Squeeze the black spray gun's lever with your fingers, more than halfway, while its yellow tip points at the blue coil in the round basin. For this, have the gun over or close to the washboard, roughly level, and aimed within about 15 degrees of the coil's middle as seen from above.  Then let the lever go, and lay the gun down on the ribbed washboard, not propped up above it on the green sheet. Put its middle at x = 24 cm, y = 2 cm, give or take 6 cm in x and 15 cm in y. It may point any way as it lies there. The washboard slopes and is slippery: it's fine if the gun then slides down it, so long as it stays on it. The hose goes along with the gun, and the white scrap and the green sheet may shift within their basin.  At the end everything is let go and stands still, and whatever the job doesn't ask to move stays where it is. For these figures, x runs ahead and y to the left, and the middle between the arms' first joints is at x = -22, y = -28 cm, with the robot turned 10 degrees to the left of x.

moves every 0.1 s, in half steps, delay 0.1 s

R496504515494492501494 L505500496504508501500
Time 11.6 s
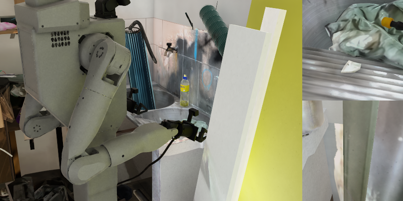C520 R561680638576533556560498420089e429673548 L488688735575540553559497419089e364673636

R493508530489484501494 L510500493507518500500
R486514547479474501486 L517498491514528501500
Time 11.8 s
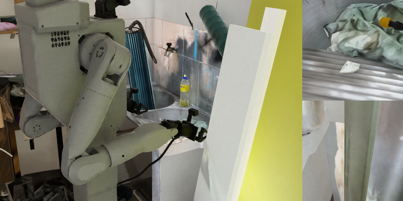C520 R560681639574534558562497422085e431673547 L489688734577539551556497417089e362673638

R489512554474470501490 L517500491519532502500
R488512559473468499484 L520502490520534503494
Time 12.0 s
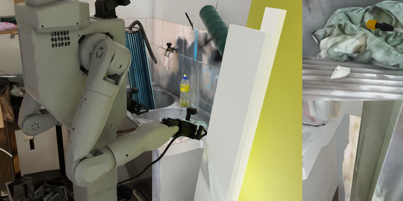C520 R558682644568539562569492428075e436674544 L491687733582536545547501412089e359672644

R489508557473468499490 L520502487520536503494
R488508559474468501484 L521500489519536502494
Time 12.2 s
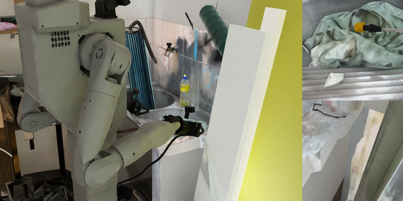C520 R556684651561546565577486438065e445675541 L493687731587534537536507407085e355672651

R489508557474468501491 L519500492519536502500
R492510557473468499484 L519500492520534503500
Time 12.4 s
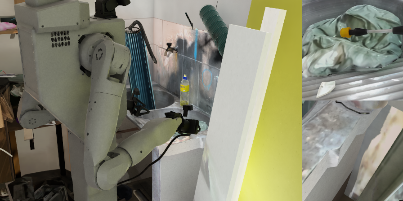C520 R553685657553552567584482448054e454676539 L495687730591532527524512404082e352671659

R492510557473468499490 L520500490522534501500
R497508556474470498488 L521500489519536502500
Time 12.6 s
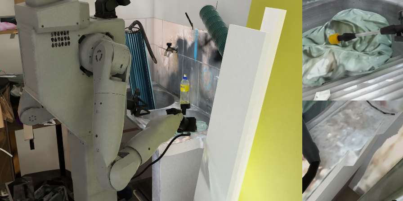C520 R550687663544559568589478460044e465676539 L497687728593531518513519403081e350670667

R500506553474470498495 L520502490519536502500
R507502533484482498500 L513500500514520501500
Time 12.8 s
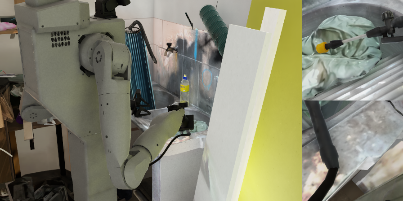C520 R548689669537565567593475473037e476675539 L499687726595531508500524403081e349669674

R512502527487486497500 L512500501512516501500
R508510526486486499500e559494522 L512500494510520500500
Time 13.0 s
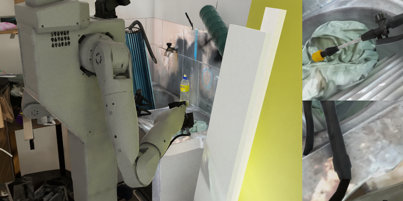C520 R548689672533568565594473481035e485674540 L501686727595531503494530405081e349669680

R494516534483482502500e559494528 L511504489512522501500
R506502525490488500500 L507502500509514502500
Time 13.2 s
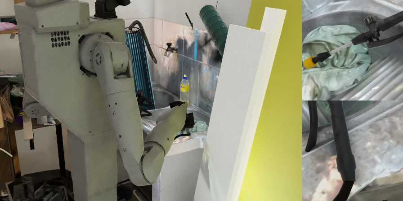C520 R546692674528572563596473488035e490674542 L502687724595531496486531406081e350668683

R514500518493492500500 L508498503507510500500
R510506513493492500500 L507500498506510499500
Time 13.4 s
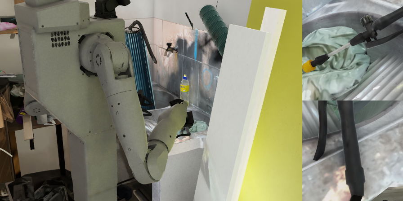C520 R546692678525574563596473493035e494674545 L502687725595531494483534408081e350668686

R511510509491494498500 L505502496506510499500
R506508509492492501500 L502504497506510502500
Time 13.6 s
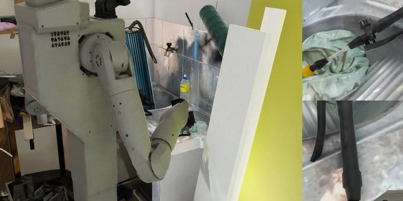C520 R547693679524575561596472497035e496673546 L503686724595531491480536409081e351668688

R506506512493494502500 L504504498506508502500
R507506513494494501500 L505502496506508499500
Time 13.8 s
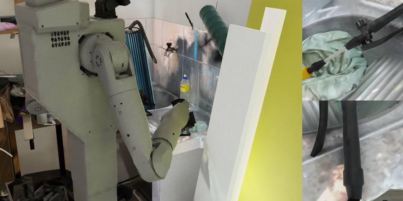C520 R547694679523577559596472500035e498673547 L503686724594532489477537410081e351667690

R507502513496496499500e522496514 L505502496504508501500
R501502508 L501504498
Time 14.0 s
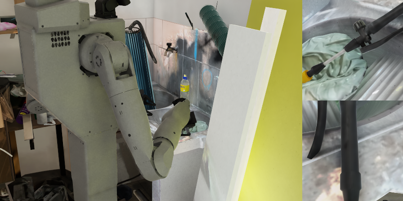C520 R548695680522578558596471502035e499673548 L504686724594532487475538411081e351667691

R506498502
R506498499
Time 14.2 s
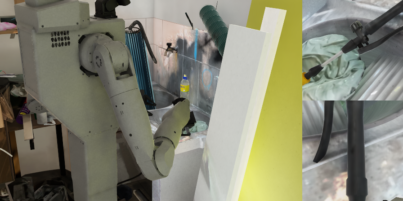C520 R547695681521579558596472504035e500673549 L504686724594532485473539412081e352667692

R506500499
R506500499
hold
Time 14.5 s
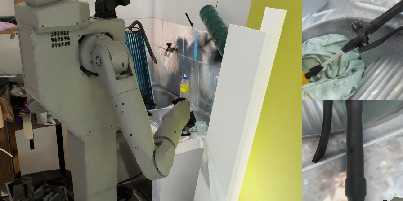C520 R547695681521579558596472504035e500673549 L504686724594532486473539412081e352667692

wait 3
R504516508
R508530516
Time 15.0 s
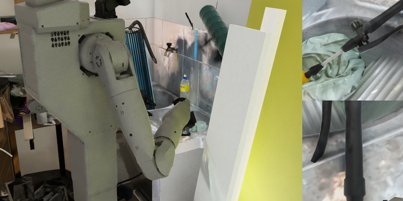C520 R548696681521579558596472504035e500673549 L504687724593532486473539412081e352667692

R506524515
R505518514
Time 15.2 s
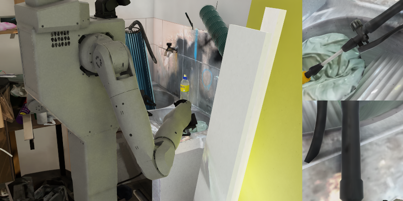C520 R549699682521580557596473503035e500673550 L504687724593532486473539412081e352667692

R505518514500496500500
R509520512e477514523
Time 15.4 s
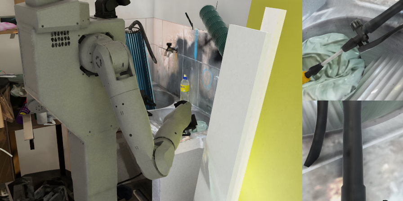C520 R549700683520579557596473504035e500674552 L504687724593532486473539412081e352667692

R507518510e470516523
R499512512
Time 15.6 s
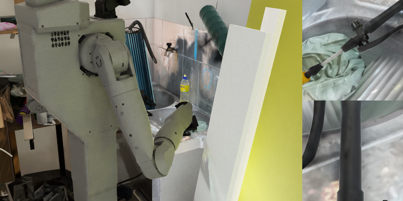C520 R551702684521580557596472505035e499674554 L504687724593532486473539412081e352667692

R490516510
R496516505
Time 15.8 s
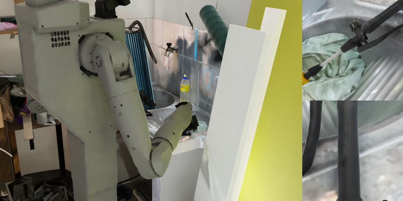C520 R551703686520579558596472504035e496676556 L504687724593532486473539412081e352667692

R504516501
R503510502e476510512
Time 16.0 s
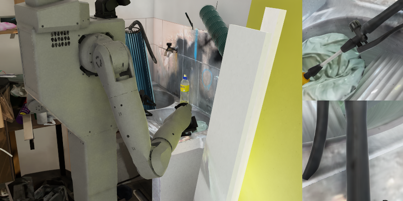C520 R550704686520579558596473505035e496676556 L504687724593532486473539412081e352667692

R503508500500500500465e472512514
R499510502502502501465
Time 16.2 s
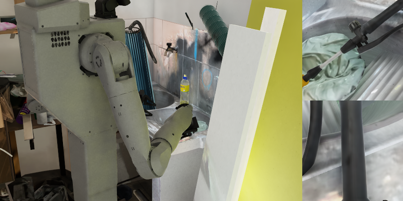C520 R552705685520579558596472505028e495676557 L504687724593532486473539412081e352667692

R494508501500500500479
R497506498500500500487
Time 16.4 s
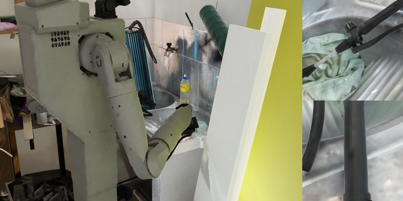C520 R551705687520579558596473504014e493677559 L504687724593532486473539412081e352667692

R498506496500500500487
R500506497500500500487
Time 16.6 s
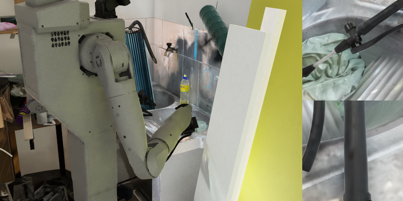C520 R551705687520578559596472504014e492678559 L504687724593532486473539412081e352667692

R497506498
R498504496
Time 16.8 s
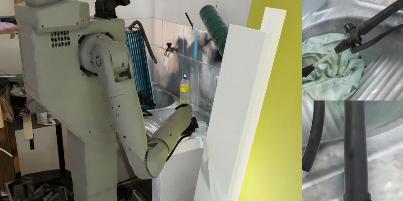C520 R551705687520578559596472505014e492678559 L504687724593532486473539412081e352667692

R500504497
R498504499
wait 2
R498490499501498498490 L502502494506508499500
R496476499502494497490 L506502489508518499500
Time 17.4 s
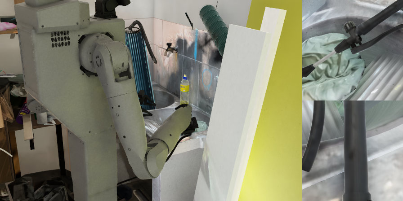C520 R551705687520578559596472504014e492678558 L504687723593532485472540412081e352667693

R482464504505492496490 L508504486514528501500
R473454512508490493490e484504501 L510502490517532501500
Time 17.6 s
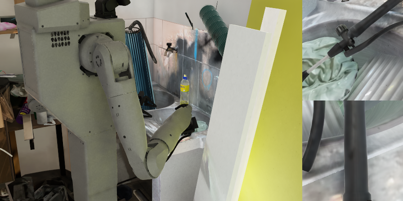C520 R550705685519579559596472506014e492677557 L505688721592533478465542416081e352666695

R457456523510488493490e470510507 L512502491520536500500
R443464532514486495490 L512502491520536500500
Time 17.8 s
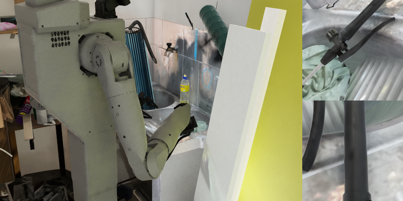C520 R548703684519578559595470509014e491677556 L505688719589535470455547424081e354665701

R439474534514486495490 L511502489520536500500
R445480529512488494490 L513500490520534500500
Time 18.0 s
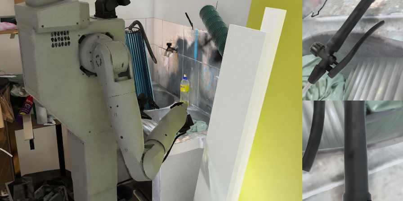C520 R542701687517576562594469512014e488678556 L506689717584537460446551433081e356664707

R449482527512488491490e458510506 L513502490520534500500
R451482525512488491490e456510509 L512500491518532499500
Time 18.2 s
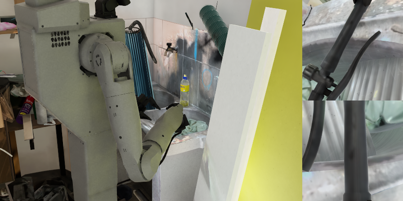C520 R537701688516575565593468515014e485679555 L507690715578541453438555444081e359663711

R465480523511492496490 L510496497511520499500
R467482520508494499490 L508498499510516500500
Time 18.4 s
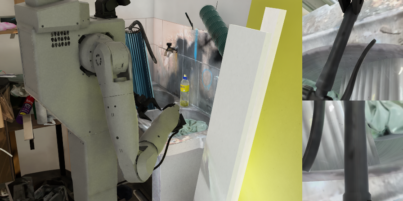C520 R533701690515573567592465517014e481680556 L508690713573543447433558454081e363662715

R475480519508494496490 L506502495510518500500
R478478519509494494490 L503504492510520500500
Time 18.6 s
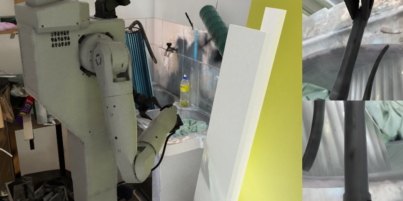C520 R529702690514573567592466518014e479680555 L508690713570545445430559460081e365662717

R478478519509494494490e477504510 L507498498507514500500
R485480516508494496490e476506512 L507496500506508499500
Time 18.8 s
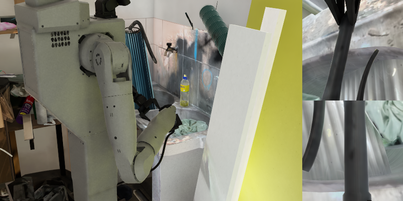C520 R528701691514571569591464519014e478680555 L508692711566547441427560466081e366661718

R481478518508494499490 L507498500506510499500
R482478517507496498490 L504502495506512499500
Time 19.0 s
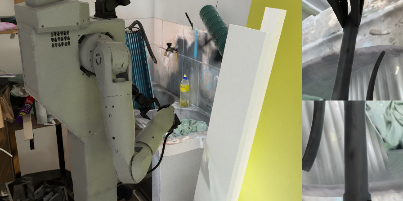C520 R526702692513571570591464520014e476680556 L509691712565548441427561469081e368661720

R489476514506496495490 L505502494507514500500
R488474516508496496490 L505498496508514499500
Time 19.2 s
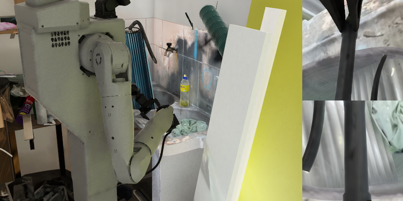C520 R525702692513570570591463521014e475680556 L509692710561549438425561474081e370661720

R489476514507496498490 L506496499506510499500
R493480512507498498490 L504496501
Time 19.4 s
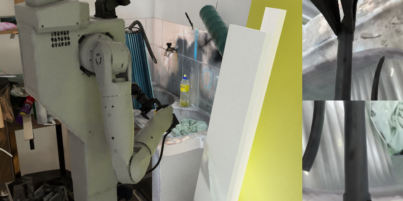C520 R524701693512570570590463521014e475680556 L510692710559551437424562479081e371661722

R499480512505498496490e490502510
R499480512505498496490
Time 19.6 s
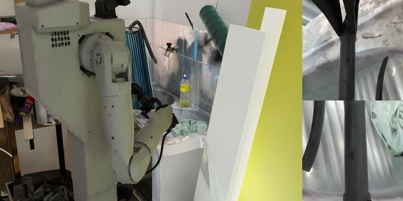C520 R524701693513570571590462521014e474681556 L510691710558551437424562480081e372661722

R495480514506498499490
R499478512506498499490
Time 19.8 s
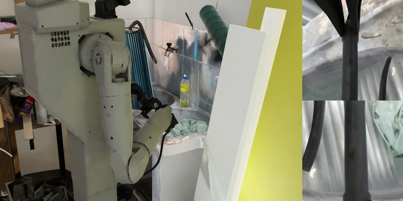C520 R522701693512570571590463522014e473681556 L510692710558551437424562480081e372661722

R504482508
R504488505
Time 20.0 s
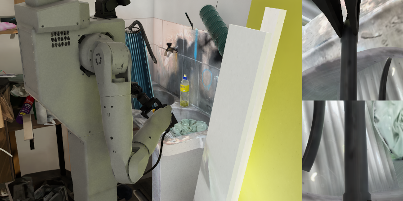C520 R522700694512569572590462522014e473681557 L510692710558551437424562480081e372661722

R500494503
hold
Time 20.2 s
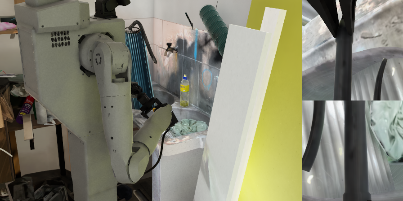C520 R523699694512568572590462521014e473681557 L510692710558551437424562480081e372661722

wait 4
L514518485
L526534469
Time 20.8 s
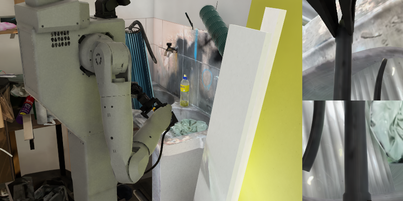C520 R523699694512568572590462521014e473681557 L510692710558552437424562480081e372661722

L532542461
L533532457498502499500
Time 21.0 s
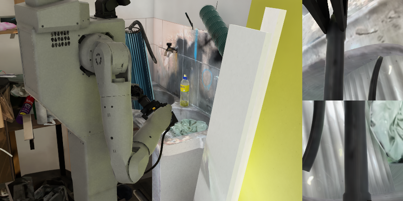C520 R523699694512568572590462521014e473681557 L512696708557553437423561481081e374663720

L529524469
L521512486
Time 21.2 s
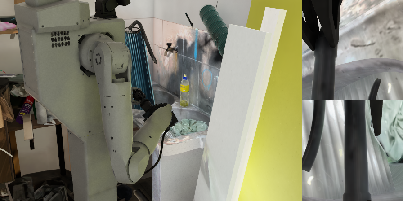C520 R523699694512568572590462522014e473681557 L514700703556552436423561482081e377665718

L519508489
L514510488
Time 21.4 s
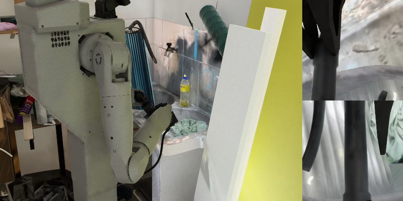C520 R523699694512568572590462522014e473681557 L516701702557552436423561481081e379666717

L513512490
L513508487
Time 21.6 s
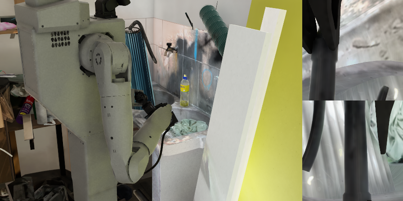C520 R523699694512568572590462522014e473681557 L517702702557553437423561482081e379667716

L507504490497500500473
L504498498498500499473
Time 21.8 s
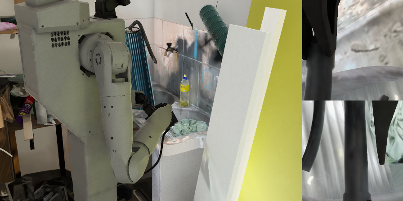C520 R523699694512568572590462522014e473681557 L518704700557552436423561482075e380667716

L502498501500500500485
hold
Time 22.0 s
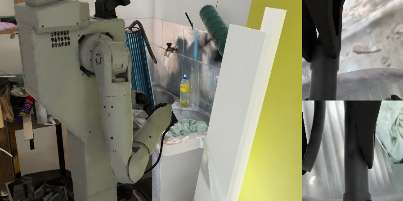C520 R522699694511568572590462522014e473681557 L518703700557552436423561481055e380667715

hold
hold
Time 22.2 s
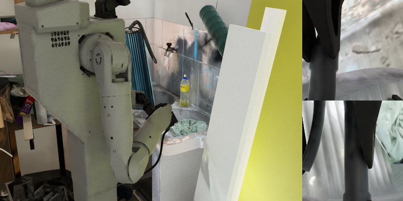C520 R522699694511568572590462522014e473681557 L518703700557552436423561482056e380667715

L507496500500500500480
L512492501500500500480
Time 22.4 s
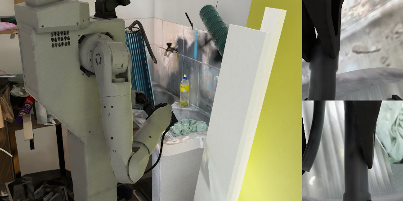C520 R522699694511568572590462522014e473681557 L518703700557552436423561482054e381667716

L513490503500500500468
R504500501 L510492503500500500481
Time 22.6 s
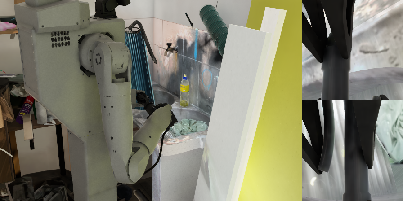C520 R522699694511568572590462522014e473681557 L520702701557552436423562482036e382667716

R504502498 L506496502500500500487
L502500501500502500491
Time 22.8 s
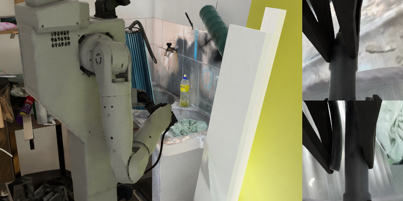C520 R522698694511568572590462522014e473681557 L521701701557552436424562481030e383668716

L500502500499500502491
L498502499500500503491
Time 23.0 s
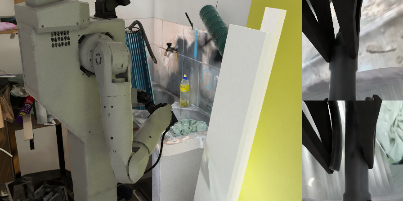C520 R522698694512568572590462521014e473681557 L521701701557552436424562481029e383668716

hold
hold
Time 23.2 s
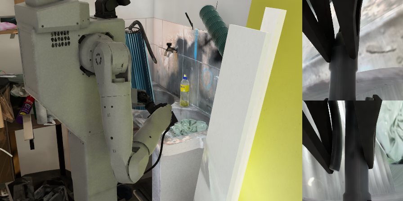C520 R522699694511568572590462522014e473681557 L521701701557552436423561481029e383668716

hold
hold
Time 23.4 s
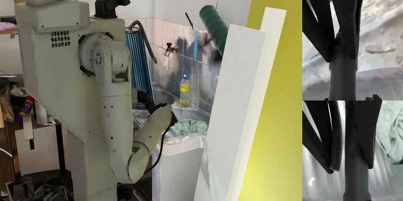C520 R522699694511568572590462522014e473681557 L521701701557552436423561481029e383668716

L496502499500500500515
L493506500500500500515
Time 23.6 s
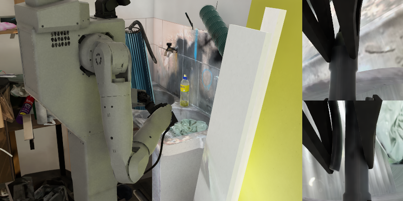C520 R522699694511568572590462522014e473681557 L521701701557552436423561481031e383668716

L490508497500500500533
R496500502 L491506496498498496520
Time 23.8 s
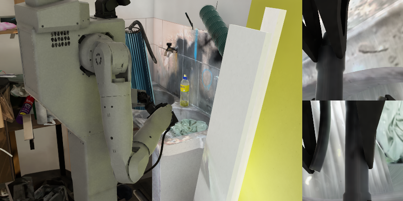C520 R523698694512568572590461521014e473681557 L520703700555554436422560483051e383668716

R494502501 L494504498498498496520
R496500502e490502503 L494504501498500499511
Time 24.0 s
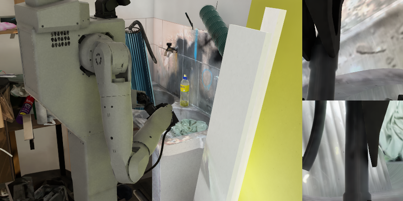C520 R524699694513568572590461521014e473681557 L519703700556552436423561481067e382668715

Re490502503 L500498500500500500506
R495498504
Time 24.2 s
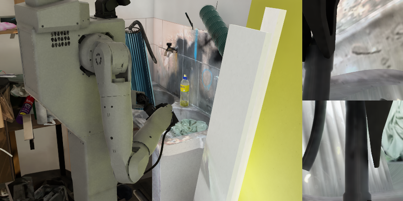C520 R523699694512568572590461521014e473681557 L518704700556552436422560481075e381668715

L502496501
L500498503
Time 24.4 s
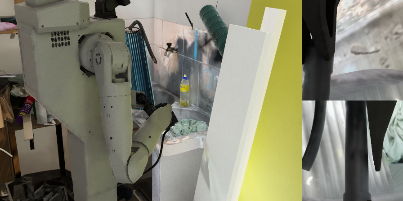C520 R523699694512568572590462521014e472681558 L518704700556553436422560482075e381668715

L492488507
L483476512
L473462522497492498500
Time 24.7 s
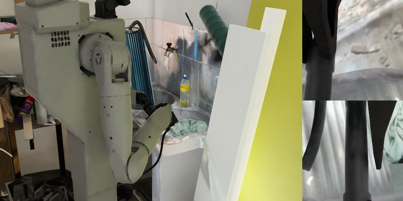C520 R523699694512568572590462522014e472681558 L518703700556552436423561482075e380667716

L464458528494486498500
R498508503497498508490 L457460523489478501500
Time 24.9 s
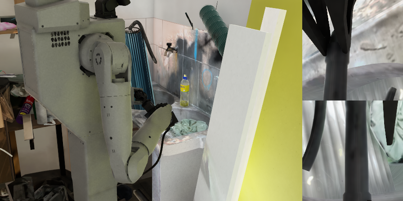C520 R523699694512568572590462522014e472681558 L516698704559551437424561478075e377666717

R496516509495494516490 L455462519486474502500
R497520518491492528490 L456462514484470501500
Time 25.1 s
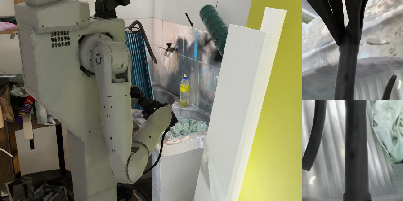C520 R522700694508569571591465523014e473681559 L512693707564548441426560469075e371664717

R501522526487490533490e529504555 L455464516484470501500
R503520530487490533490e533502563 L459468514486474502500
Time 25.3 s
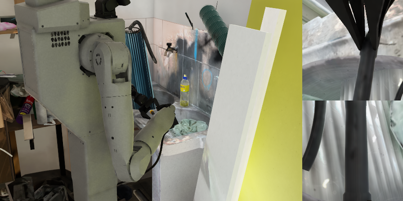C520 R521703695498573568593476528014e475681562 L509688709571545446431559458075e364662715

R499516534489490534490 L464472510487478500500
R495518529488490536490 L479486501493488500500
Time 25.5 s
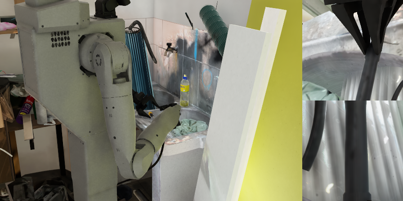C520 R521705698487575565594489532014e478682568 L505685711576543450435557449075e358661713

R497522528488488536490 L491498496
R498524529488490536490 L498506493
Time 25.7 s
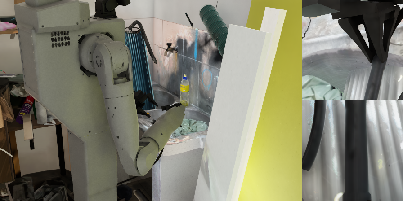C520 R520707700475575561593502536014e482681573 L503683712578541452437556446075e355660712

R496522525487490533490
R497512520491494521490
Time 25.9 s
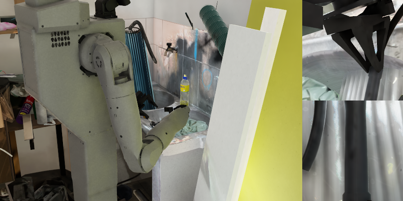C520 R519711702463574556591516539014e486681577 L503684711577541452437555446075e355660712

R497506518495494516490e505496539
R492508514495494519490e502498537
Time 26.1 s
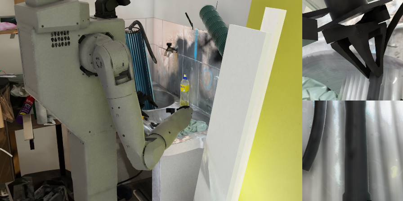C520 R520712703457574552589523540014e488680581 L503684711577541452437555446075e355660712

R488510516495494519490
R497510513495496516490
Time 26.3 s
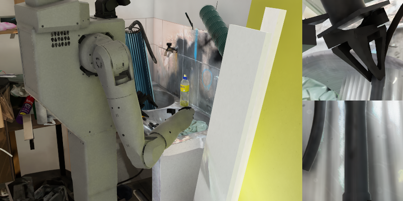C520 R519713703451571550586530542014e488680584 L503684711577541452437555446075e355660712

R498504509497496510490
R496506509
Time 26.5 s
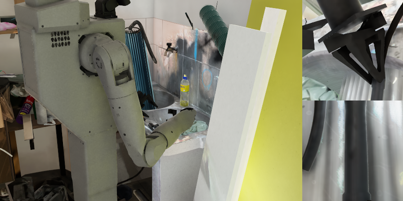C520 R519714704447570548584534542014e490679586 L503684711577541452437555446075e355660712

R495514506
R494512505
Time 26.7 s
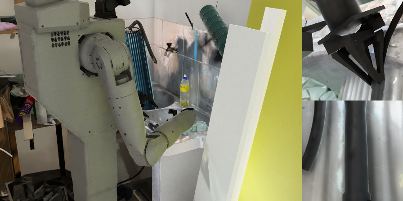C520 R519714704446569548583535543014e490679587 L503684711577541452437555446075e355660712

R495510504
R496508502
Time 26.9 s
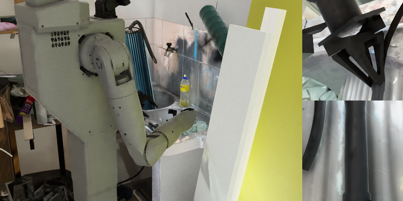C520 R519715705446569548583535544014e490679587 L503684711577541452437556446075e355660712

R496508502
R498506503
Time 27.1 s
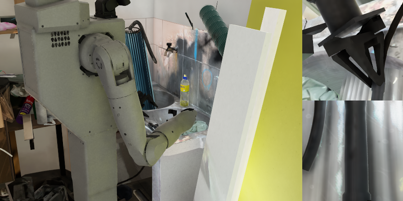C520 R519715705446569548583535543014e490679587 L503684711577541452437556446075e355660712

R499506502
R498504499
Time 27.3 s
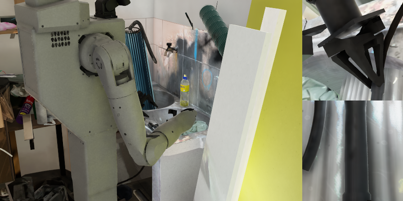C520 R519715705446569548583535543014e490679587 L503684711577541452437556446075e355660712

hold
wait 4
R498502499500500500520
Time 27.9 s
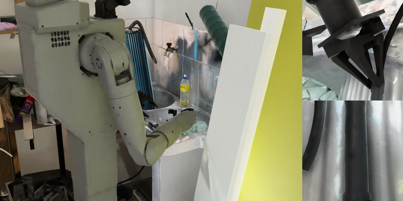C520 R519715705446569549583535543014e490679588 L503684711577541452437555446075e355660712

R498502499500500500520
R498502499500500500517
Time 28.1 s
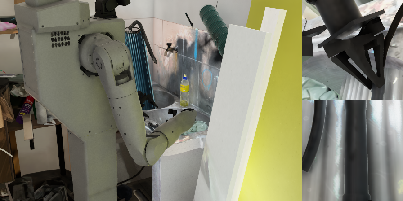C520 R519715706447569549584534543022e490679588 L503684711577541452437555446075e355660712

R498498493
R502498497
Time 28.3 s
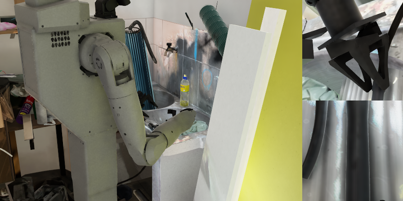C520 R518715706446569549583534544031e490679588 L503684711577541452437555446075e355660712

hold
hold
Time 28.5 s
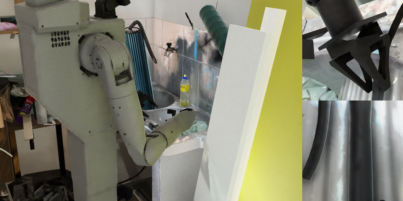C520 R517715706446568549583534544031e490679588 L503684711577541452437555446075e355660712

R507488500500500500506
R509476504500500500506
R519450512500502500517
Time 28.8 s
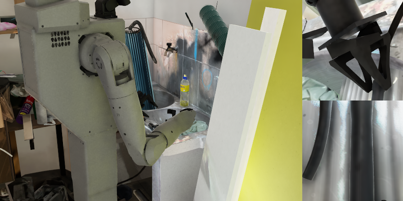C520 R517715706445568548583535544035e490679588 L503684711577541452437555446075e355660712

R527428518501502498514
R536412522502500497512
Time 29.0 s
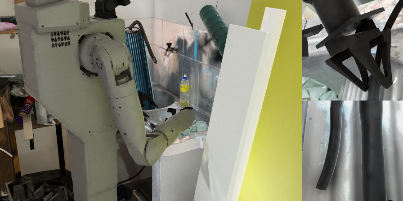C520 R517711706444568547582537543045e491679589 L503684711577541452437555446075e355660712

R537412524502500497505
R529446515
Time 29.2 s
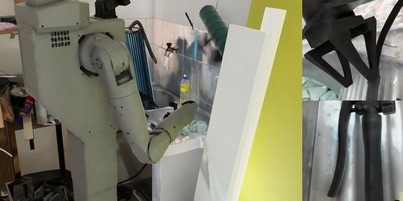C520 R520703708444568547582537544052e494677590 L503684711577541452437555446075e355660712

R515476507e524492498
R503494502e513496493
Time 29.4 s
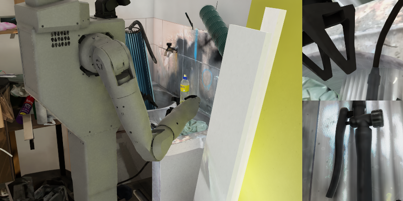C520 R523698710445568548583535544053e498676591 L503684711577541452437555446075e355660712

hold
R507496500
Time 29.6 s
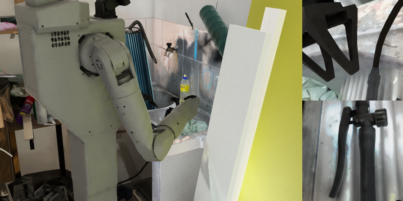C520 R522698709445568547582536544053e499676590 L503684711577541452437555446075e355660712

R508494503
R505494504
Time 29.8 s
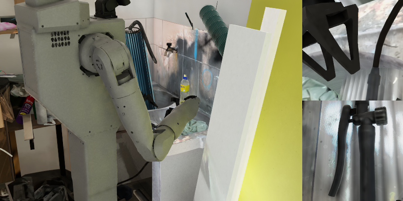C520 R522699709445569548582536544053e499676590 L503684711577541452437555446075e355660712

R500496503
hold
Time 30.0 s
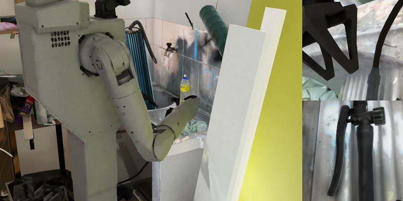C520 R522698709445569548583536544053e499676590 L503684711577541452437555446075e355660712

hold
hold
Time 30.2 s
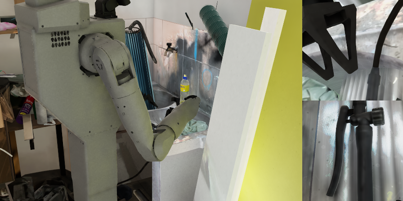C520 R522698709445569548583536544053e499676590 L503684711577541452437555446075e355660712

hold
hold
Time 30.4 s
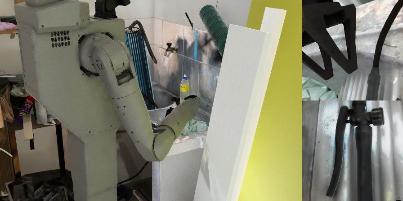C520 R523698709445569548583535543053e499676590 L503684711577541452437555446075e355660712

hold
hold
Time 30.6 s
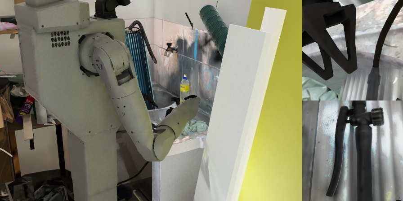C520 R523698709445569548583535543053e499676590 L503684711577541452437555446075e355660712

hold
hold
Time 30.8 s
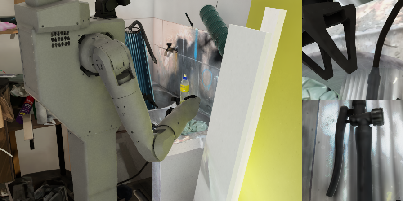C520 R523698709445569548583535543053e499676590 L503684711577541452437555446075e355660712

hold
hold
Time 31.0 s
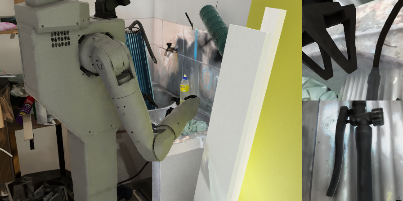C520 R523698709445569548583535543053e499676590 L503684711577541452437555446075e355660712

done
